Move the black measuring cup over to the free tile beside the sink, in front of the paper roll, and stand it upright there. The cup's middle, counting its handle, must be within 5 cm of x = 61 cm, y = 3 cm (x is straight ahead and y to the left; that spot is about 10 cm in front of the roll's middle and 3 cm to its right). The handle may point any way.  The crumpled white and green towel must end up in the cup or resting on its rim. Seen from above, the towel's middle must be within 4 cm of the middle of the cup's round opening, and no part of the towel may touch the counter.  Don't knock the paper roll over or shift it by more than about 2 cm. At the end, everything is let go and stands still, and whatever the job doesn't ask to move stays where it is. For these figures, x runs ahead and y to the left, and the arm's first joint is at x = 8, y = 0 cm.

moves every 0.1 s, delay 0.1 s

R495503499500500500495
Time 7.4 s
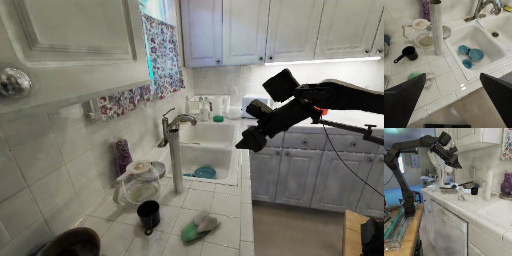C521 R535561376443567548563498578086

R490506499500500500495
R487508498
R487507499500499499500
R487507499
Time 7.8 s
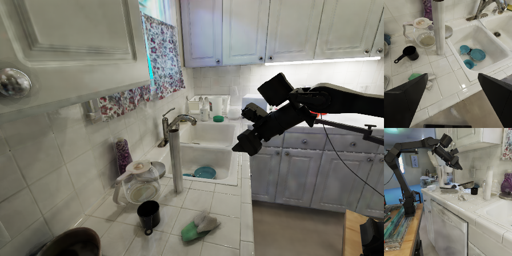C521 R531564375443567547562498578080

R490505499
R490506499499500500494
R489506499499500500494
R487507499
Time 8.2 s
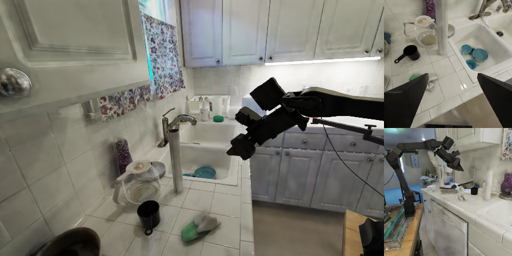C521 R527567375443568546562498579070

R487507498
R487508498500499500500
R487507498
R487507499
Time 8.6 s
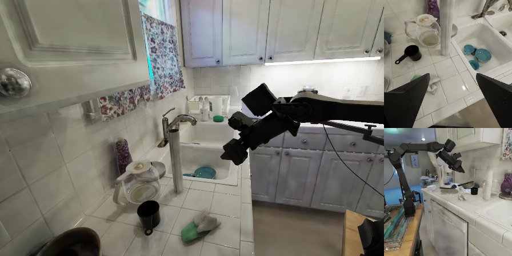C521 R521570374443568546561498579074

R490505499500500499500
R489505499500499499493
R488506499500499500493
R487507498
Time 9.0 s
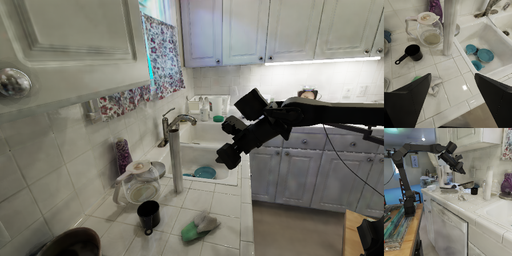C521 R517573374443569545560498580064

R487508499499500500500
R487507499
R487507498500499499500
R487507499
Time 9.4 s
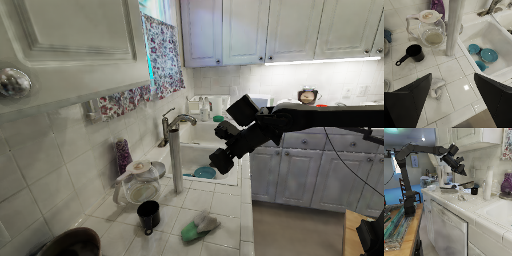C521 R512576373443569544560498580067

R489505499
R489505499500500500493
R488505499500500500493
R487507498
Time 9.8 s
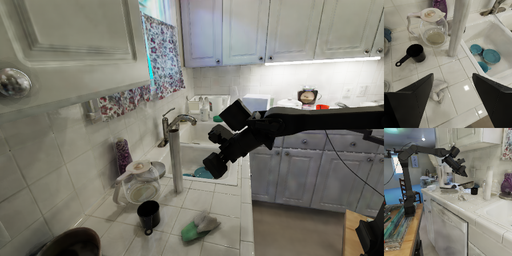C521 R508579372444570544559497580057

R486506498499499500500
R487507499
R487507499
R487507499
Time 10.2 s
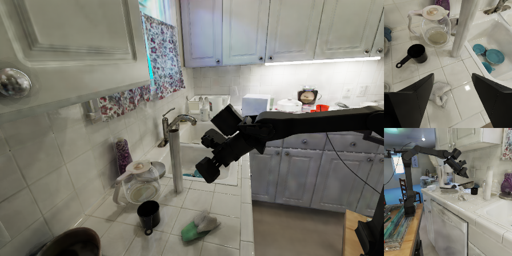C521 R503582372444571543559498581060

R488505498
R489505498500499500493
R488506499500499500493
R487507499
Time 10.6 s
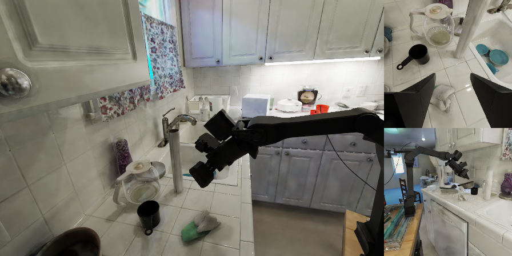C521 R498585371444571542558498581050

R486506498
R487507498
R487507499499499499500
R487507498
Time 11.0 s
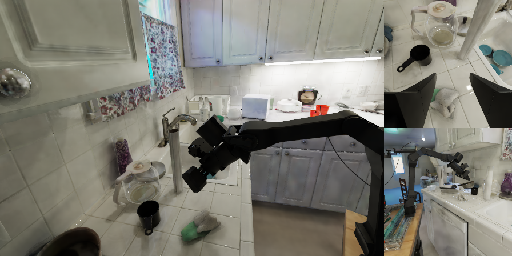C521 R493588370444571542558498582053

R489505499
R489506498500500500493
R488506499500500500493
R487507499
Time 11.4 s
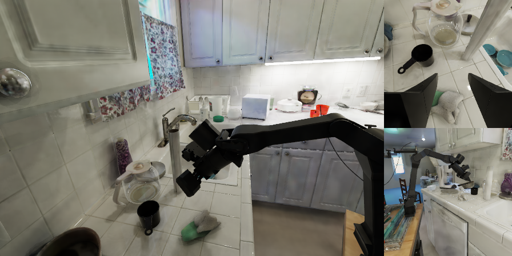C521 R489591370444572541557498582043

R487507499
R486507498500499500500
R487507498
R487507498
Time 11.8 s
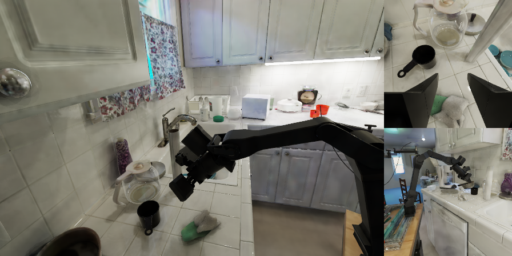C521 R484595369444572540557498582046

R489505498
R489505499500499500494
R488506499499499499494
R487506498
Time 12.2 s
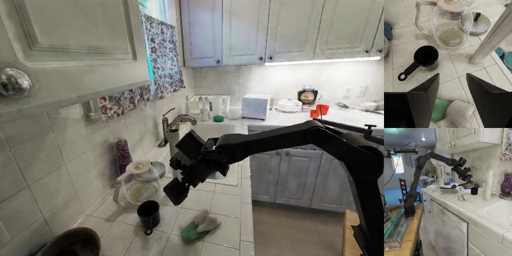C521 R479597369444573540556498583037

R488506499
R489505499
R490505498
R491504499
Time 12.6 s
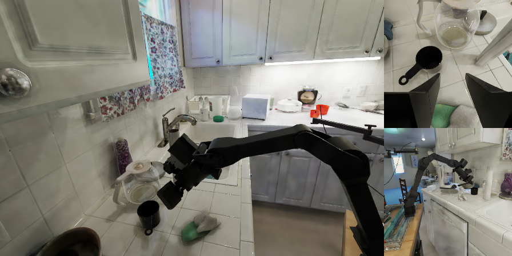C521 R475600368445573539556498583039

R492503499
R492503499
R494503499
R494503499500499500500
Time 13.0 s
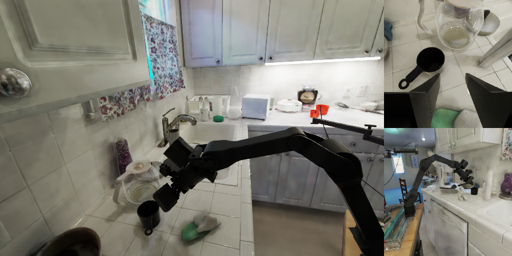C521 R472602368445573539556498583039

R495502499
R495502499
R495502500
R496501500
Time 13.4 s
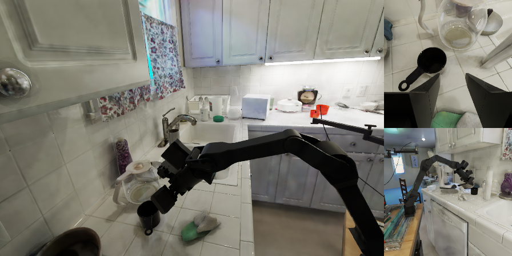C521 R471603368444574539555498583039

R495501499
R496501499
R496502499
R496501500
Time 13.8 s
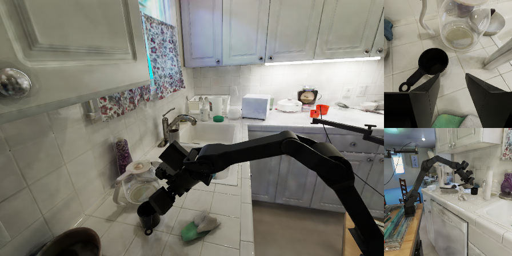C521 R469604367444574538555498583039

R495501500500499500500
R496501500
R496502499
R496501499
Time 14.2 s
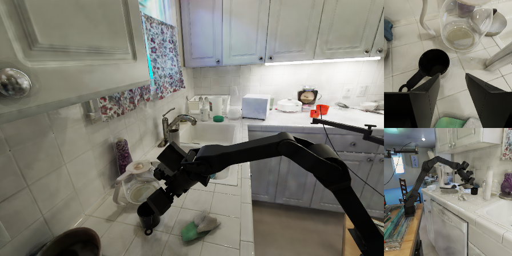C521 R468605367444574538555498584039

R497501499
hold
hold
hold
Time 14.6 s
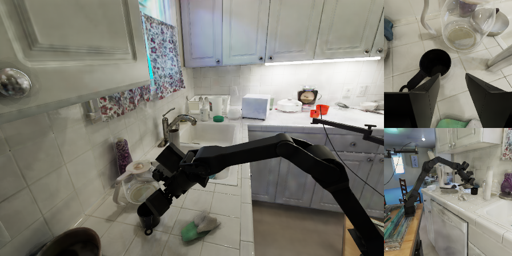C521 R467605367444574538555498584039

R495503502499500499500
R491507505
R489508506
R489508506
R490508506499500499500
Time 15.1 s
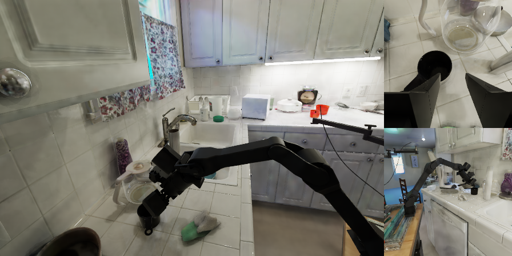C521 R463608369445575537555498584039

R493506504
R494506503
R493506503
R493506503
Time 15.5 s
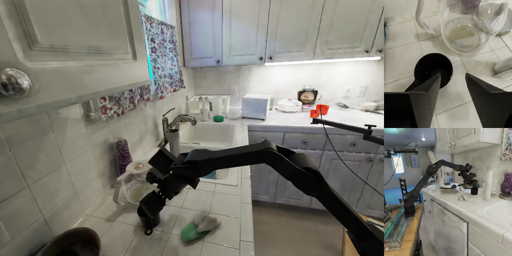C521 R460611371446576537555499584039

R494506503500499499500
R495505503
R495505503
R495504503
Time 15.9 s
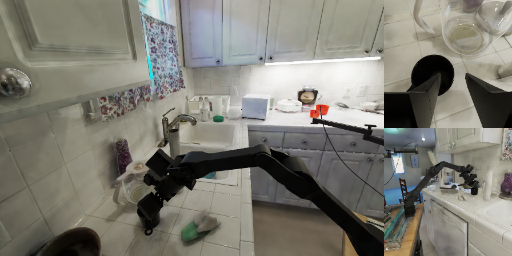C521 R458614372446576536554498584039

R496504502
R496503501
R497503501
R498504501
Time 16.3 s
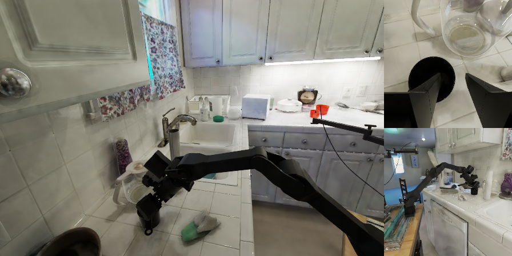C521 R457615373446576536554498584039

R498504501
R498504502
R498504501
R498503502
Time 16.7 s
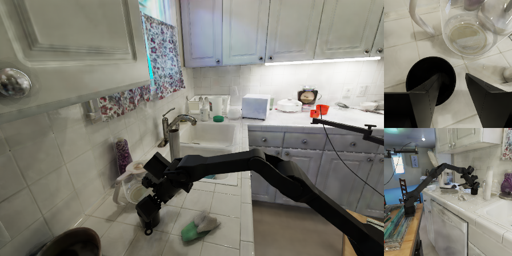C521 R456617373446576536554498584039

R497504501
R498504501
R498503501
R498504501
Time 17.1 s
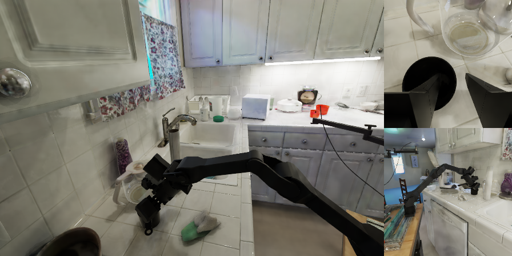C521 R455619374446576536554498584039

R498501501499500500460
R499500500499500500460
R500499500500500500475
hold
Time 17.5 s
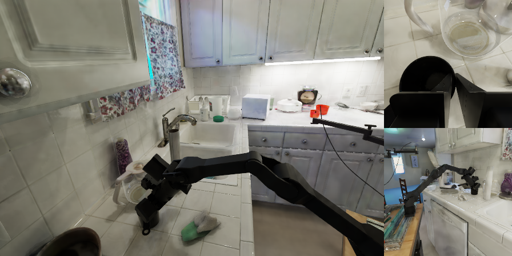C521 R455619374446576536554499584004

hold
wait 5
R510487497500501500496
R520473494500502500496
R520476497
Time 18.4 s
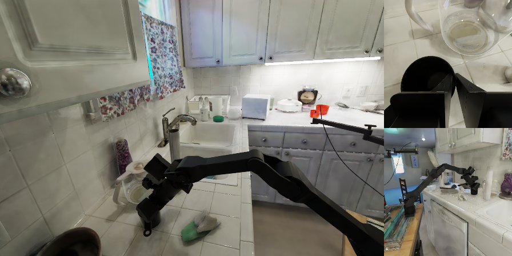C521 R459615373447577536555498584004

R516486503501502500497
R514495504
R514495504500501500497
R513492504
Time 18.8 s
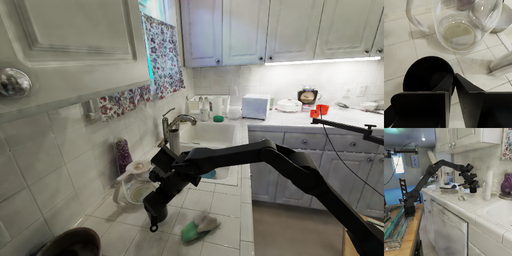C521 R465611374448577537556498583003

R513493504500501501497
R514495504
R513494504500502500497
R513495505
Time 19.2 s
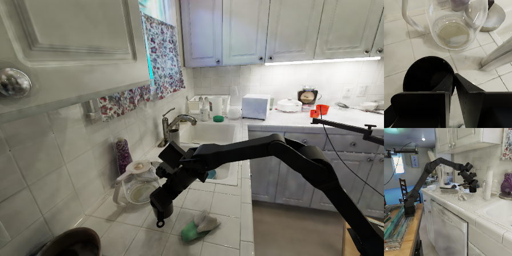C521 R470609375448577538557499582003

R513496506
R514498507
R513498507
R513498506500501501497
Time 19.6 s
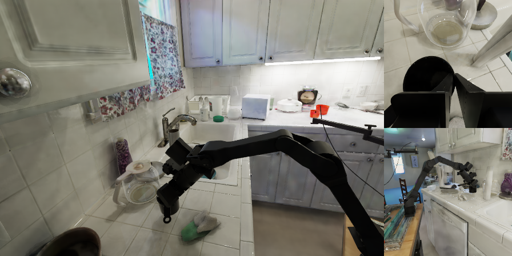C521 R475608378449577538558498581003

R514498506
R514497506
R514497507501501500497
R508498504
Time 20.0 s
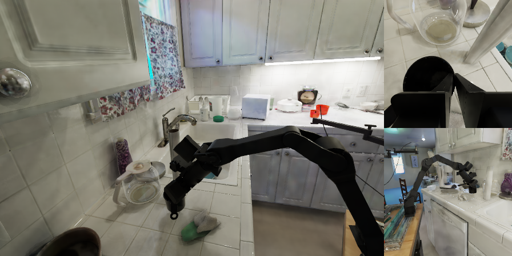C521 R481607380449577539560499580003

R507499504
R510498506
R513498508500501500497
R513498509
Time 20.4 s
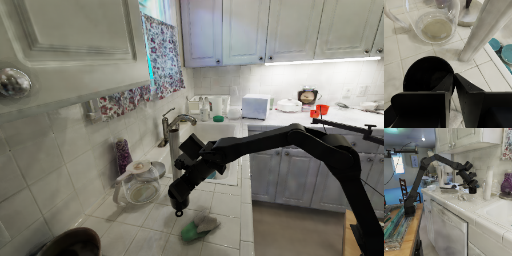C521 R485607383449577540560499580003

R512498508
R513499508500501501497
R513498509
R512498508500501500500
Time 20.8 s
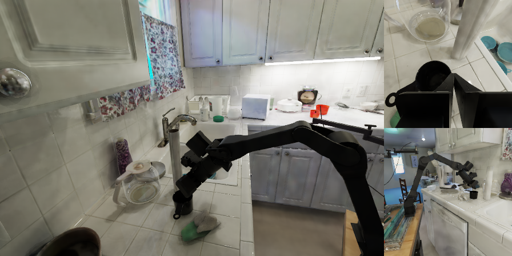C521 R490607386449576540562499579000

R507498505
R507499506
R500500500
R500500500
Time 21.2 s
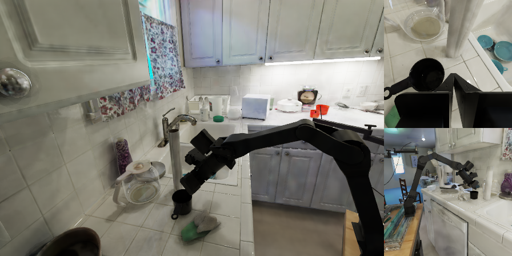C521 R493607388450577540562499579000

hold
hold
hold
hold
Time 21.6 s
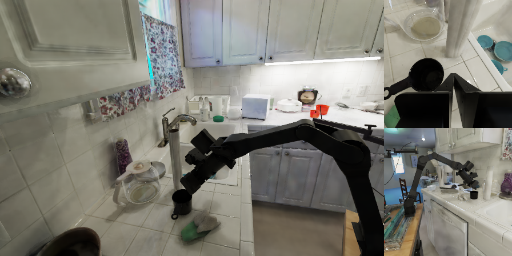C521 R492607387450577540562499579000

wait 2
R497503498497504498516
R493508494495507495516
R493507494495507495514
R495507496495507495515
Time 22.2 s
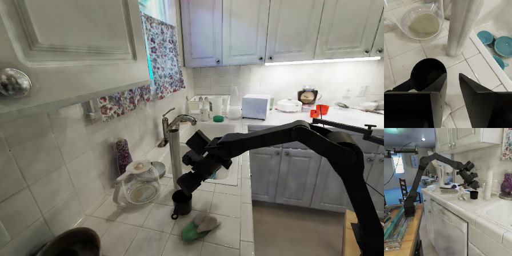C521 R490609385457581539567500574017

R495508497495508494516
R495509496495508494509
R496509497497504497500
R497508500
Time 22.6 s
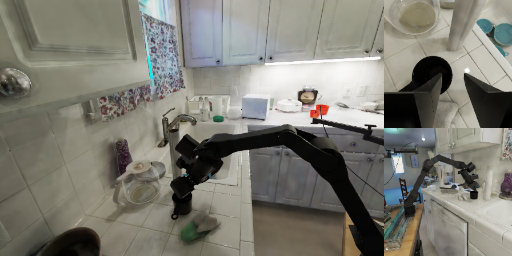C521 R489612384466586538573498568034

R497507502
R497507501500501499500
R497508501
R497506500
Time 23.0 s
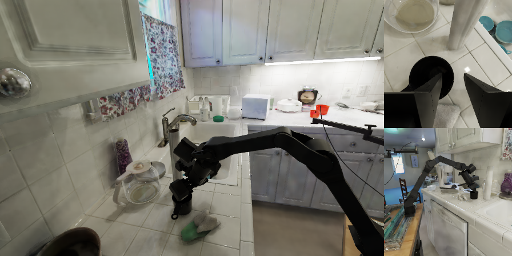C521 R488615385467586539574498568034

R498505500
R498504501
R499504502
R499505502
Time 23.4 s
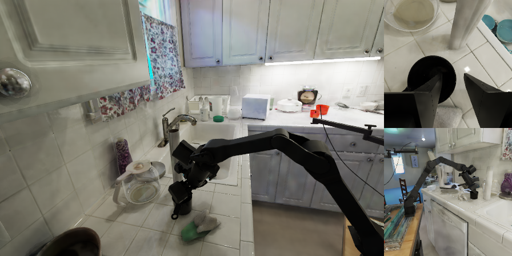C521 R487617385467586539574498568034

R499504501
R499504501
R499505501
R499505501
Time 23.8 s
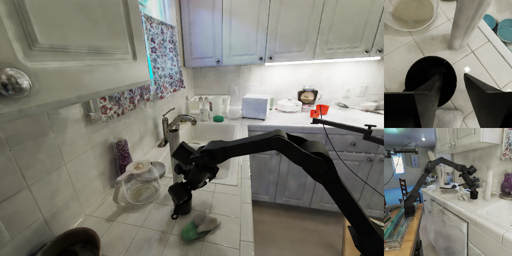C521 R487618385467586539574498567034

R499505501
R499504501
R499504502
R499504501
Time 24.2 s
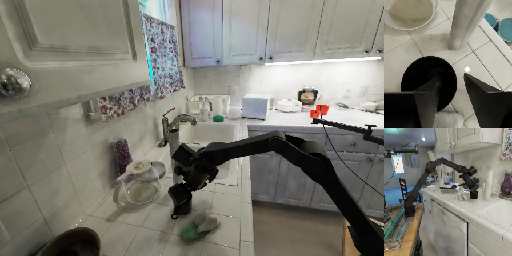C521 R486620386467586539574498567034

R499502500499500500466
R499501499499500500466
R500501500500500500481
hold
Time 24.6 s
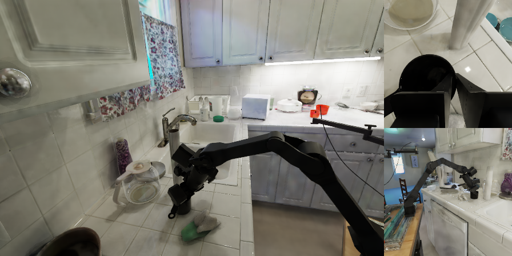C521 R486620386467586538574499567004

hold
hold
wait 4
R505489502500498500496
R510478504500496500496
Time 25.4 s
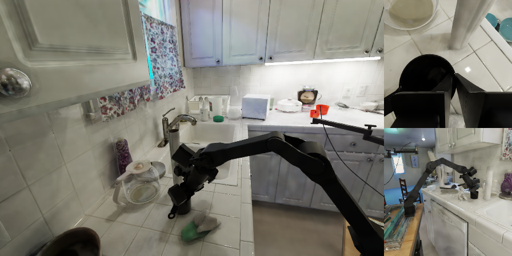C521 R487620386467586538574498568004

R512481508500497500496
R510488510500497501497
R509494510
R509495510500498501497
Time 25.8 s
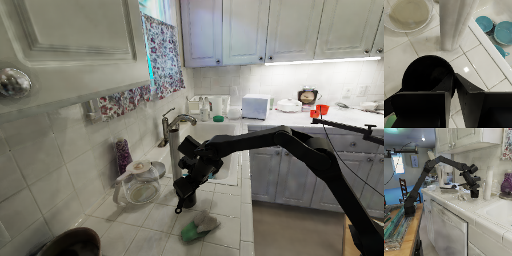C521 R492615390466587536571499571004

R509494510500497501497
R508494508
R508495508501498500497
R509497509500498500497
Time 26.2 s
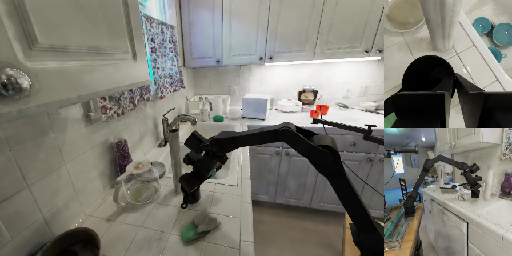C521 R495614393464587535569499572004

R509497511500498501497
R510497512500498501497
R510498510500498501497
R509497510501497501497
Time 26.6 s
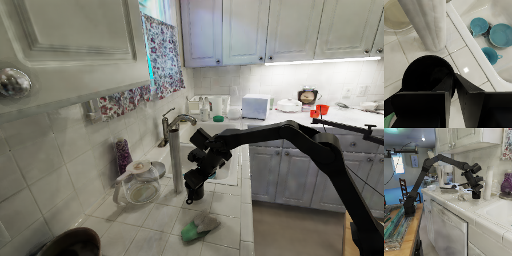C521 R499614398464587534567500574004

R505497507
R506497508
R508498509500498500497
R510498511
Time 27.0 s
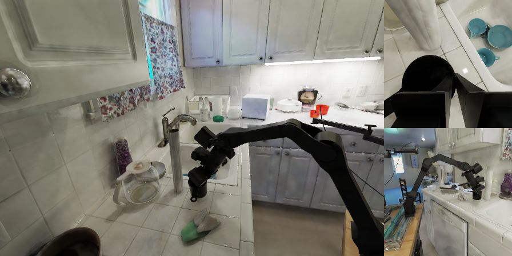C521 R502614401462587533565500576004

R510497511500498501497
R508497509
R508498509500498501497
R506497508
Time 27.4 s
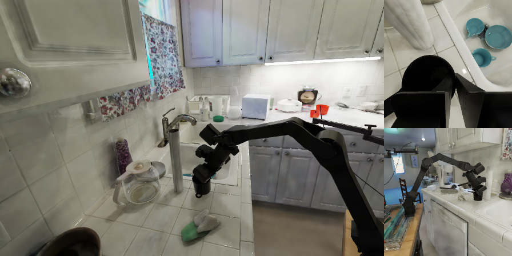C521 R506614405461587531564501577004

R505499507
R503502506
R503503505501499500497
R503503506
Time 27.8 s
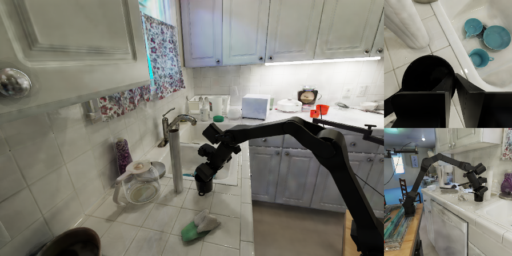C521 R508615407461587531563501578004

R503502506500499501497
R502501505
R502501504
R502501503501499500497
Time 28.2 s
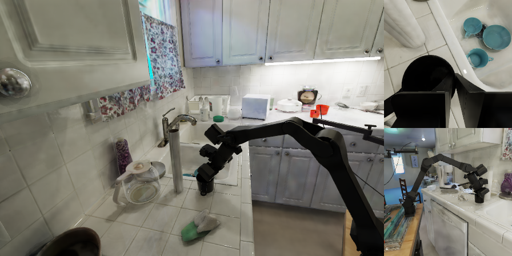C521 R509616409460587530563501578004

R501500502
R500501502
R500501502
R499502502
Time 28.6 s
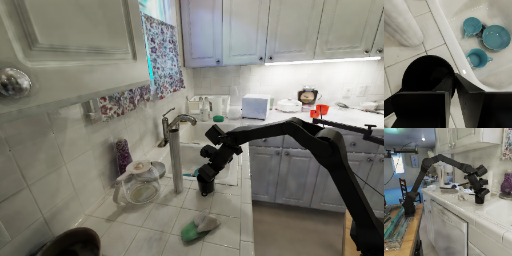C521 R510617410460587530562501579004

R499502502
R500502503
R500502502
R501502502
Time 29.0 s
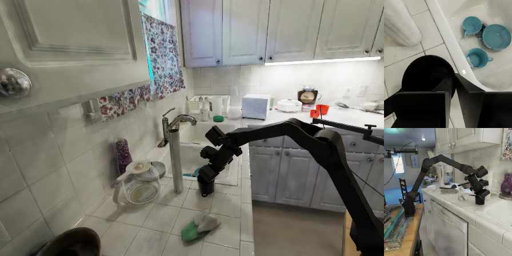C521 R510619410460587530562501579004

R500502502
R500503503
R500501502
hold
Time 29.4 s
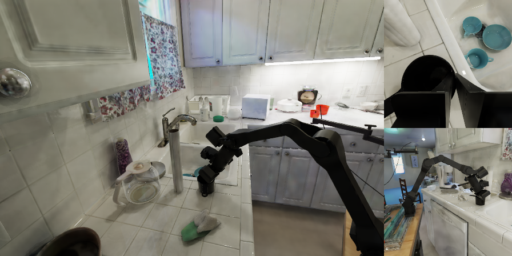C521 R510620411459586530562501579004

hold
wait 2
R500501500500500500527
R500501500500500500527
R500500500500500500522
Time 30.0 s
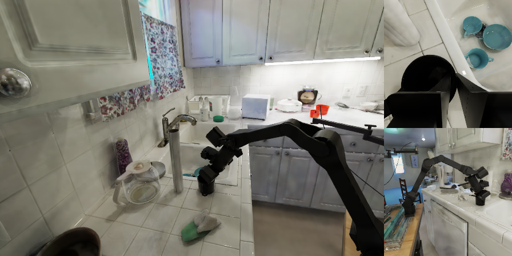C521 R510621411460587530562501579029

R499497501
R500498501
hold
hold
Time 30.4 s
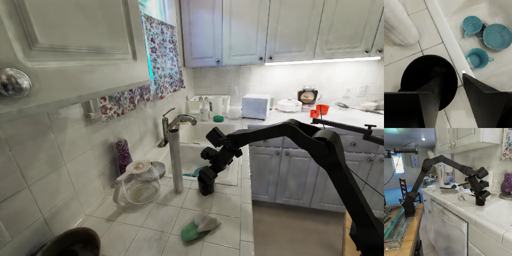C521 R510620411460586530562501579030

hold
R503485496
R507472493
R505472488500495499500
R501480484500490498500
R498492483499488497509
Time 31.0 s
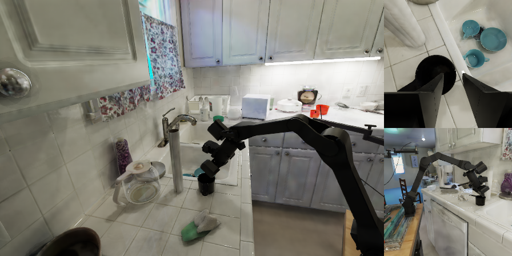C521 R511611407459587528557500582030

R496495485500488498509
R496497486500489498506
R497498489500491498500
R496497488500491498506
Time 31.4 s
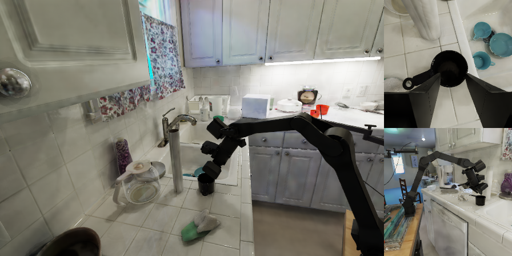C521 R510609401458588521543500590040

R496497487500490499505
R496498485499489498500
R497498488499491498500
R496498488500491498506
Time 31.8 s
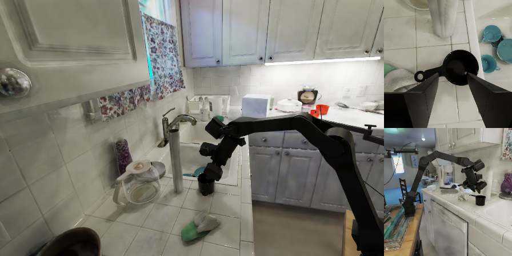C521 R508608396457589514531500595045

R496498487500490498506
R495498486500488498505
R496499489500491498500
R496500488500491498506
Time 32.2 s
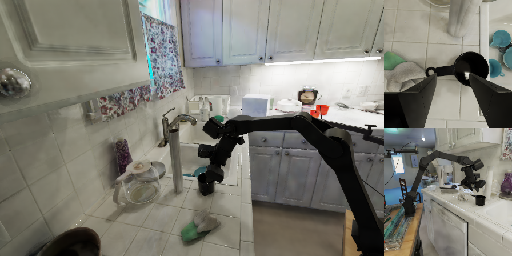C521 R507607391457590508517499599051

R496500487499490498506
R496500486499489498500
R497500489500491499500
R496500488500491498506
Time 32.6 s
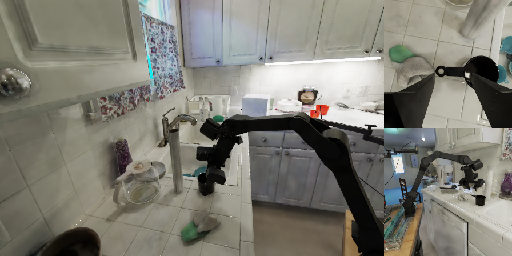C521 R505607386458591501504500600056

R496501487500489498506
R496500485500488498505
R496501488500491498500
R496501489500491498506
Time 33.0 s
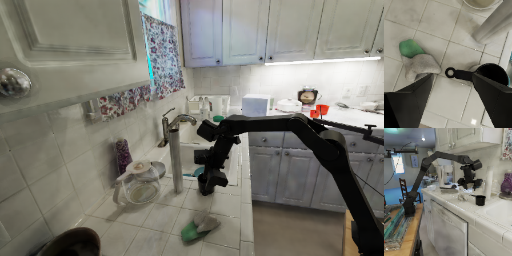C521 R504606381461592495489500599062

R496502487499490498507
R496502486499489498500
R497502488500491498500
R496502489500491498507
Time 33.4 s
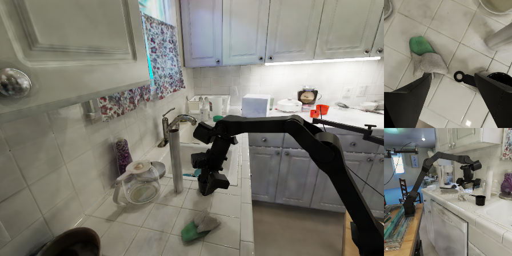C521 R502607375464593489476502597068

R496503488500490498507
R496503487500490498500
R497503488500491499500
R497503490499492499506
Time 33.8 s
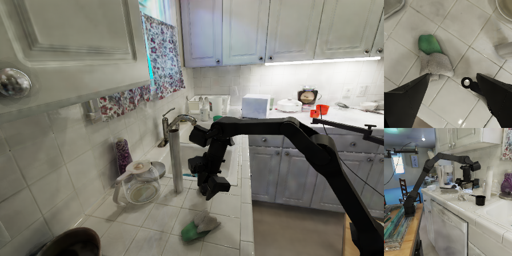C521 R501608371468593485464503593075

R497503490499492498506
R497502491500493498500
R498501492500494499500
R498502493500495499500
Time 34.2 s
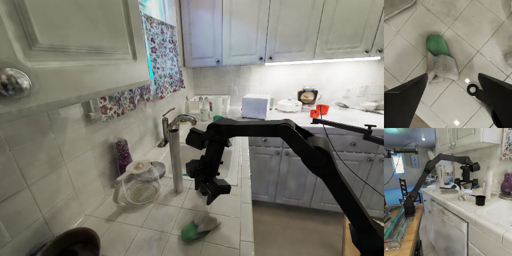C521 R500609367471594481455504589080

R498502494500495499500
R498502495500496499500
R499502495500496499505
R499502495500496499505
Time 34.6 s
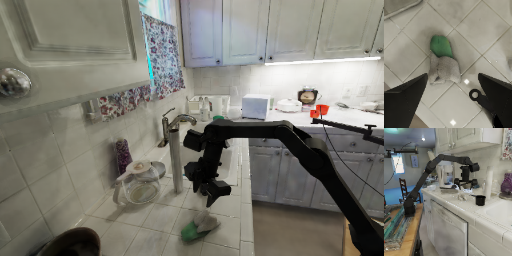C521 R499609365474594479450505586081

R499501496500496499500
R499501497500497500500
R499501496500497500500
R499502496499497499500
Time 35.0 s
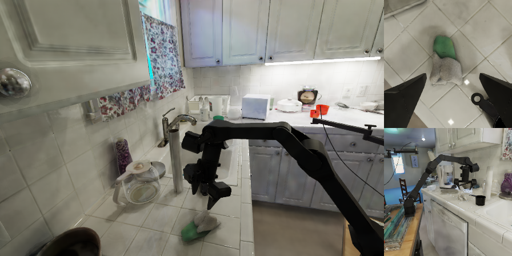C521 R499610363475594478446505584085

R498500495500496499500
R499501496500497499500
R499502496500497499500
R499502497500497499500
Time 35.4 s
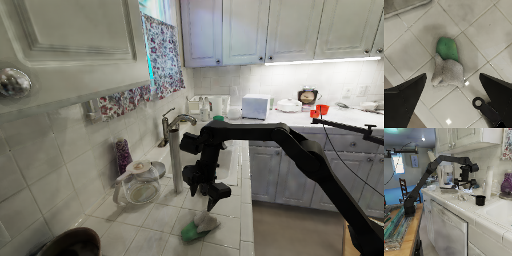C521 R498610361477594476442506581085

R499501496500496499500
R499501497
hold
hold
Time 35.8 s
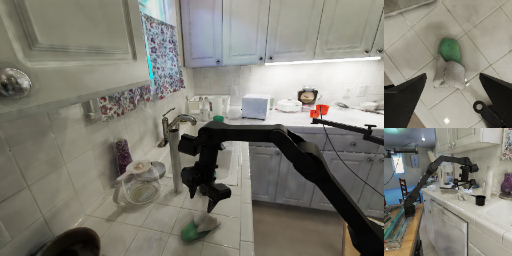C521 R498610360479595475439507579085

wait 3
R499506498500501502500
R498512497500501504500
R498515496499502505500
R498514496499502505500
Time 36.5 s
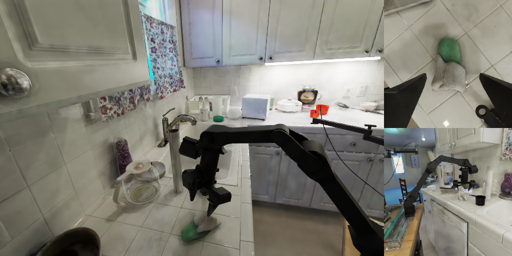C521 R498614359475594476440505580085

R498512496500502504500
R498509497500501503500
R498509497
R498508498
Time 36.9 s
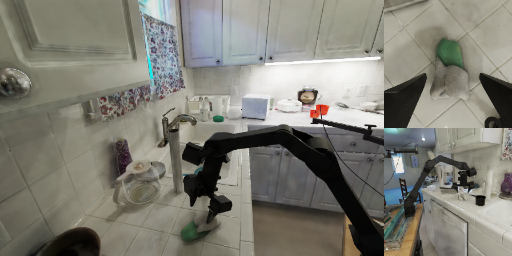C521 R497618358470592476441502581085

R497509498500500501500
R497509497
R498509498
R498508498500501501500
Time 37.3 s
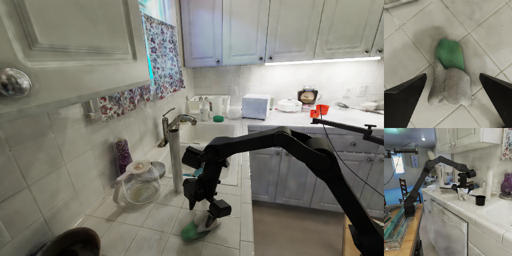C521 R496622357470592476441502581085

R499507499
R499506499
R498504499
R499504498
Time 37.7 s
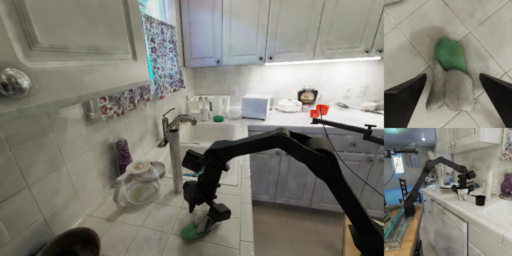C521 R496624356469592476442501581085

R499503499
R499504499
R498504499
R498505499
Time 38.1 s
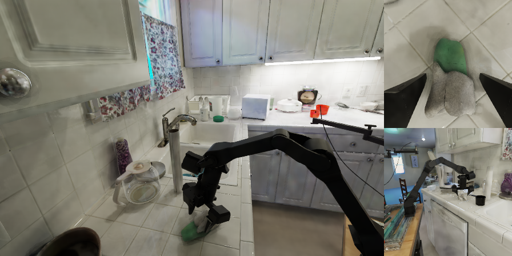C521 R495626356468592476442501581085

R498504499
R499504499
R499505499
R499505499
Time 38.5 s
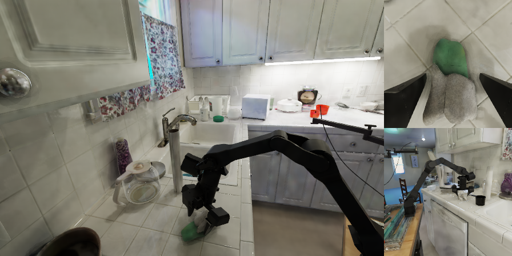C521 R495627355468592476441501581085

R499505499
R499504500
R499502500500500500495
R500500500500500500495
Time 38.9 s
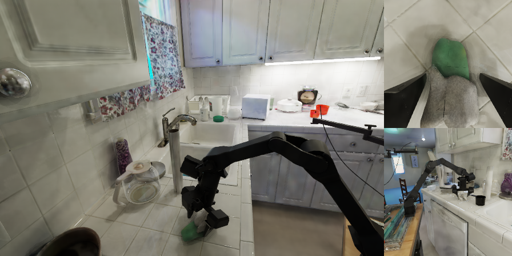C521 R494629355469592476441501581083

R500499501500500501492
R500501500500500500492
R500500500500500500492
R500499500500500500492
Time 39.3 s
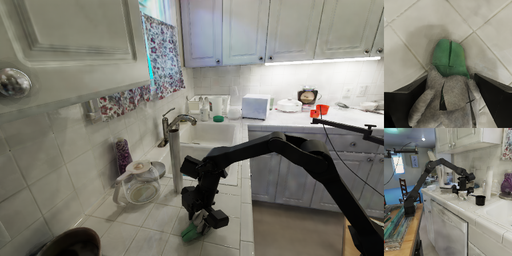C521 R494629355468592476441501581068

R500500500500500500492
R500500500500500500492
R500501500500500500492
R500500500500500500492
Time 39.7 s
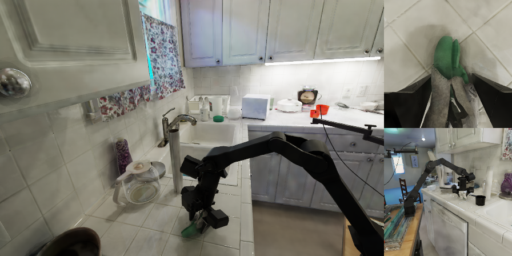C521 R494629355468592476441501581055

R500501500500500500492
R500500500500500500495
R500500500500500500495
R499499500500500500506
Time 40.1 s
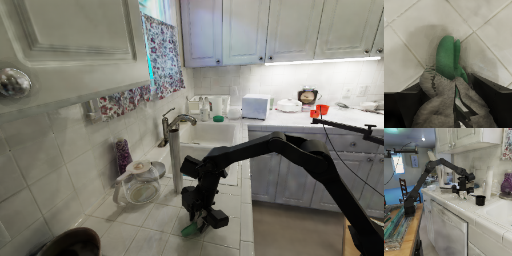C521 R494629355468592476441501581054

hold
hold
hold
hold
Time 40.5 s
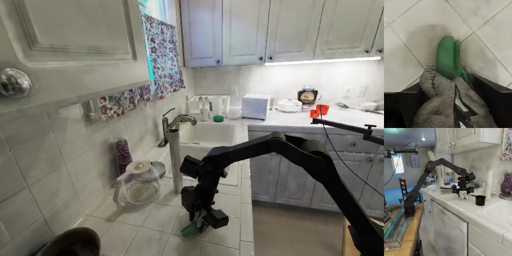C521 R494629355469592476442501581054

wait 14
R502487500500508501500
R503474500500516501500
R503468501500521501500
R504469503500521501500
R506474506500521501500
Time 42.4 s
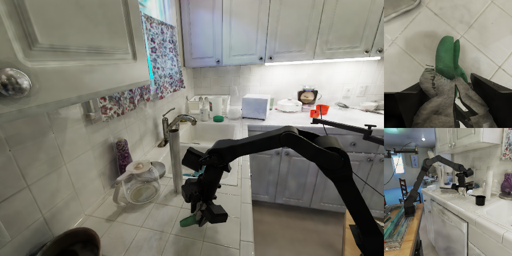C521 R495618356463592486463500593054

R506477509500521501500
R507481513500521501500
R508484517500521501500
R508489517500517501500
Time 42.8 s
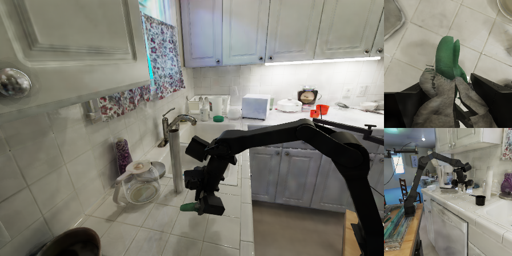C521 R497610361460592499492498600054

R506494515500513501500
R506496513500511500500
R505496512500509500500
R505497513500509501500
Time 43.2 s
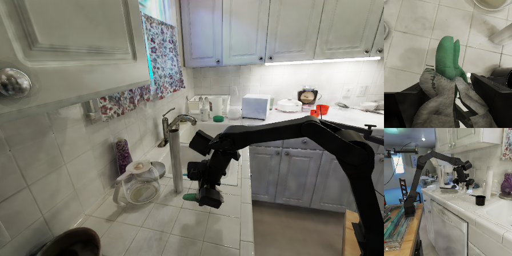C521 R499608367461592506508497600054

R505498513500509501500
R506500514500510500500
R505499514500510501500
R504499511500507501500
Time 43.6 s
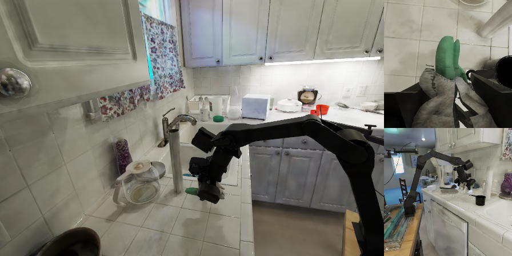C521 R501607372461592511521497598054

R504500511500507500500
R505499513500508500500
R505500515500509500500
R505500515500510501500
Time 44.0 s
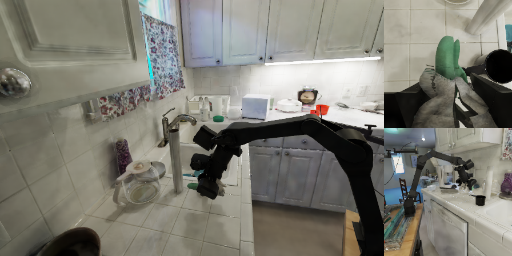C521 R503607377462591515531497595054

R504500511500507501500
R503500511500507500500
R503500513500509500500
R502500515500510501500
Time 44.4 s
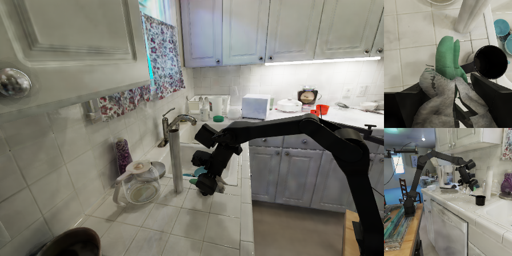C521 R504607382464591520542497591054

R503500516500510501500
R502499512500507500500
R502500511500507500500
R501501513500508500500
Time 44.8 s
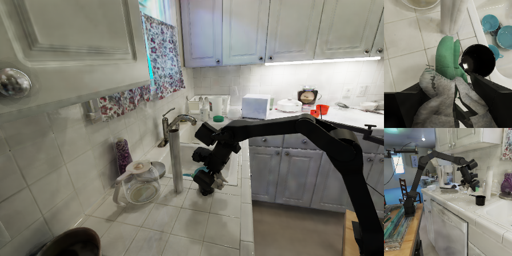C521 R505607387466591524552496586054

R501501515500509501500
R501500516500510501500
R501500511500507500500
R500500511500507500500
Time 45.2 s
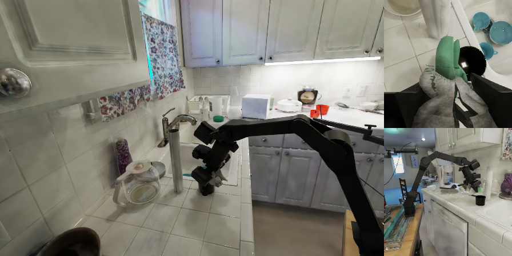C521 R505608393469591529562496578054

R499500513500508500500
R499500515500509501500
R499500513500508501500
R499501511500507500500
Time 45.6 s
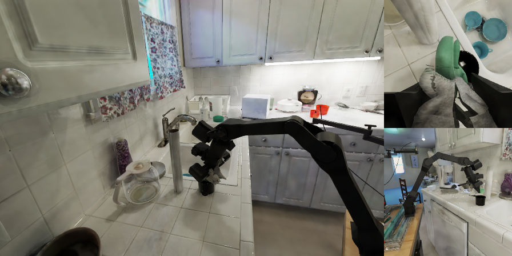C521 R505608398472591532570496571054

R500501507500505500500
R500501506500505500500
R500502508500505501500
R499502509500505501500
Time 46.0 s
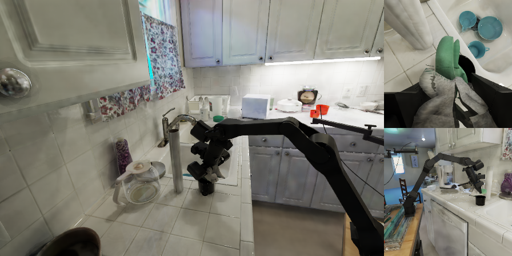C521 R505609401475591534575496566054

R499502508500505500500
R498501507500505500500
R499501506500504500500
R500501505500504500500
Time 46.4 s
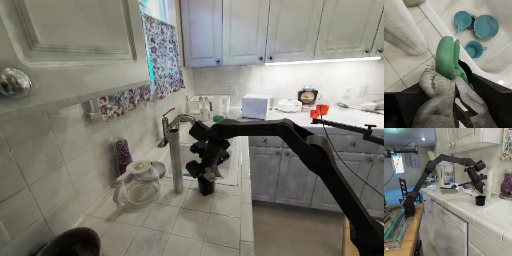C521 R504610404477591536579496561054

R500501505500504500500
R499501503
R499502502
R499503501
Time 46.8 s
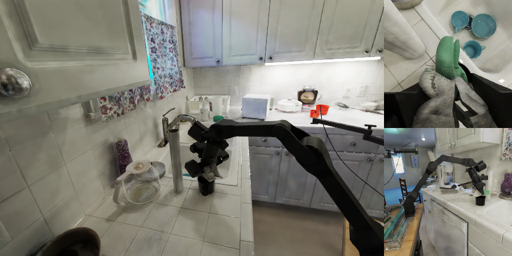C521 R504610405479591537581495558054

R499504502
R499504502
R498504501
R498504501
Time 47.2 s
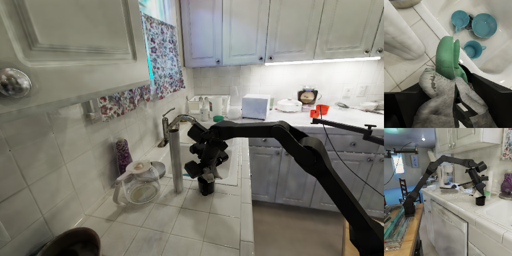C521 R503612406479591537581495558054

R498504501
R499504502
R499504502
R499503501
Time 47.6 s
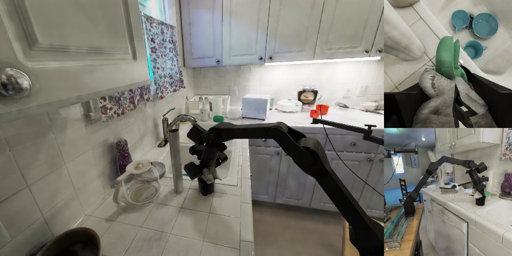C521 R503614407479591537581495558054

hold
hold
hold
hold
R501500500500500500533
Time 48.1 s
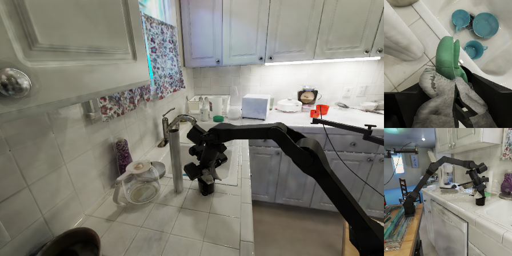C521 R503614407479591537581495558053

R500500500500500500533
R500500499500500500521
hold
hold
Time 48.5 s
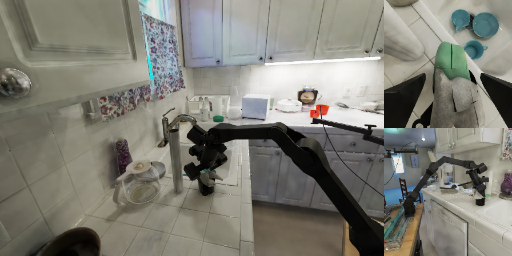C521 R503614407479591537581495558086

hold
hold
hold
R503488495501500502500
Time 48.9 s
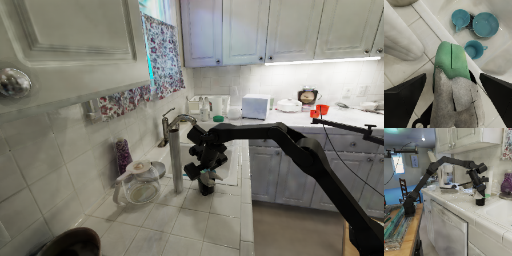C521 R503614407479591537581495558085

R506478490503500504500
R510468486504500505500
R512464482505500506500
R519467483505500506500
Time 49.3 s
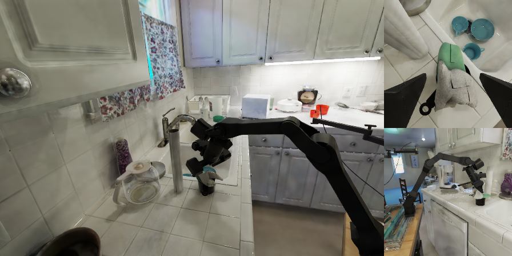C521 R506602402473587541581498558085

R524471484505500506500
R522479487504500504500
R518484489503500503500
R509492493
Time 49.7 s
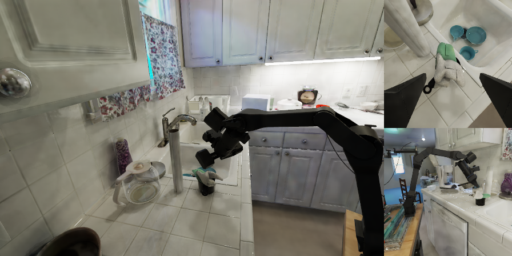C521 R514592397467582546582500558085

R503498498
hold
hold
hold
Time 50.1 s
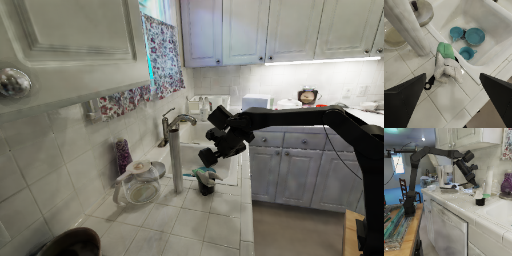C521 R515591396467582547582500558085

hold
hold
hold
hold
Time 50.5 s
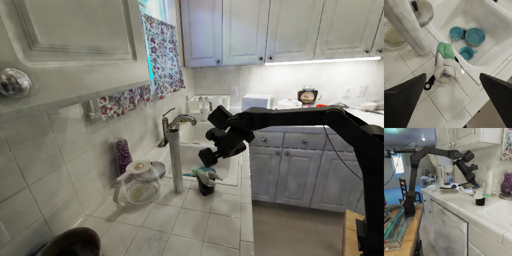C521 R515591396467582547582500558085

hold
hold
hold
hold
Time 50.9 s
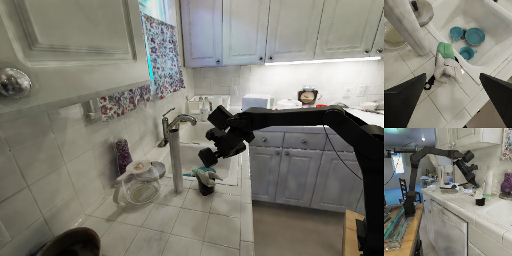C521 R515591396467582547582500558085

hold
hold
hold
hold
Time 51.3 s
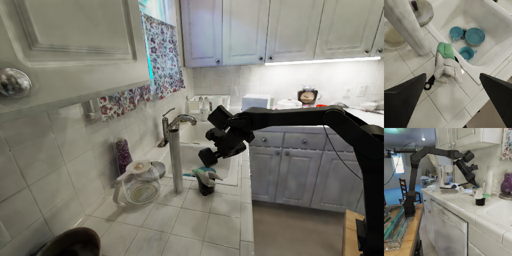C521 R515591396467582547582500558085

done
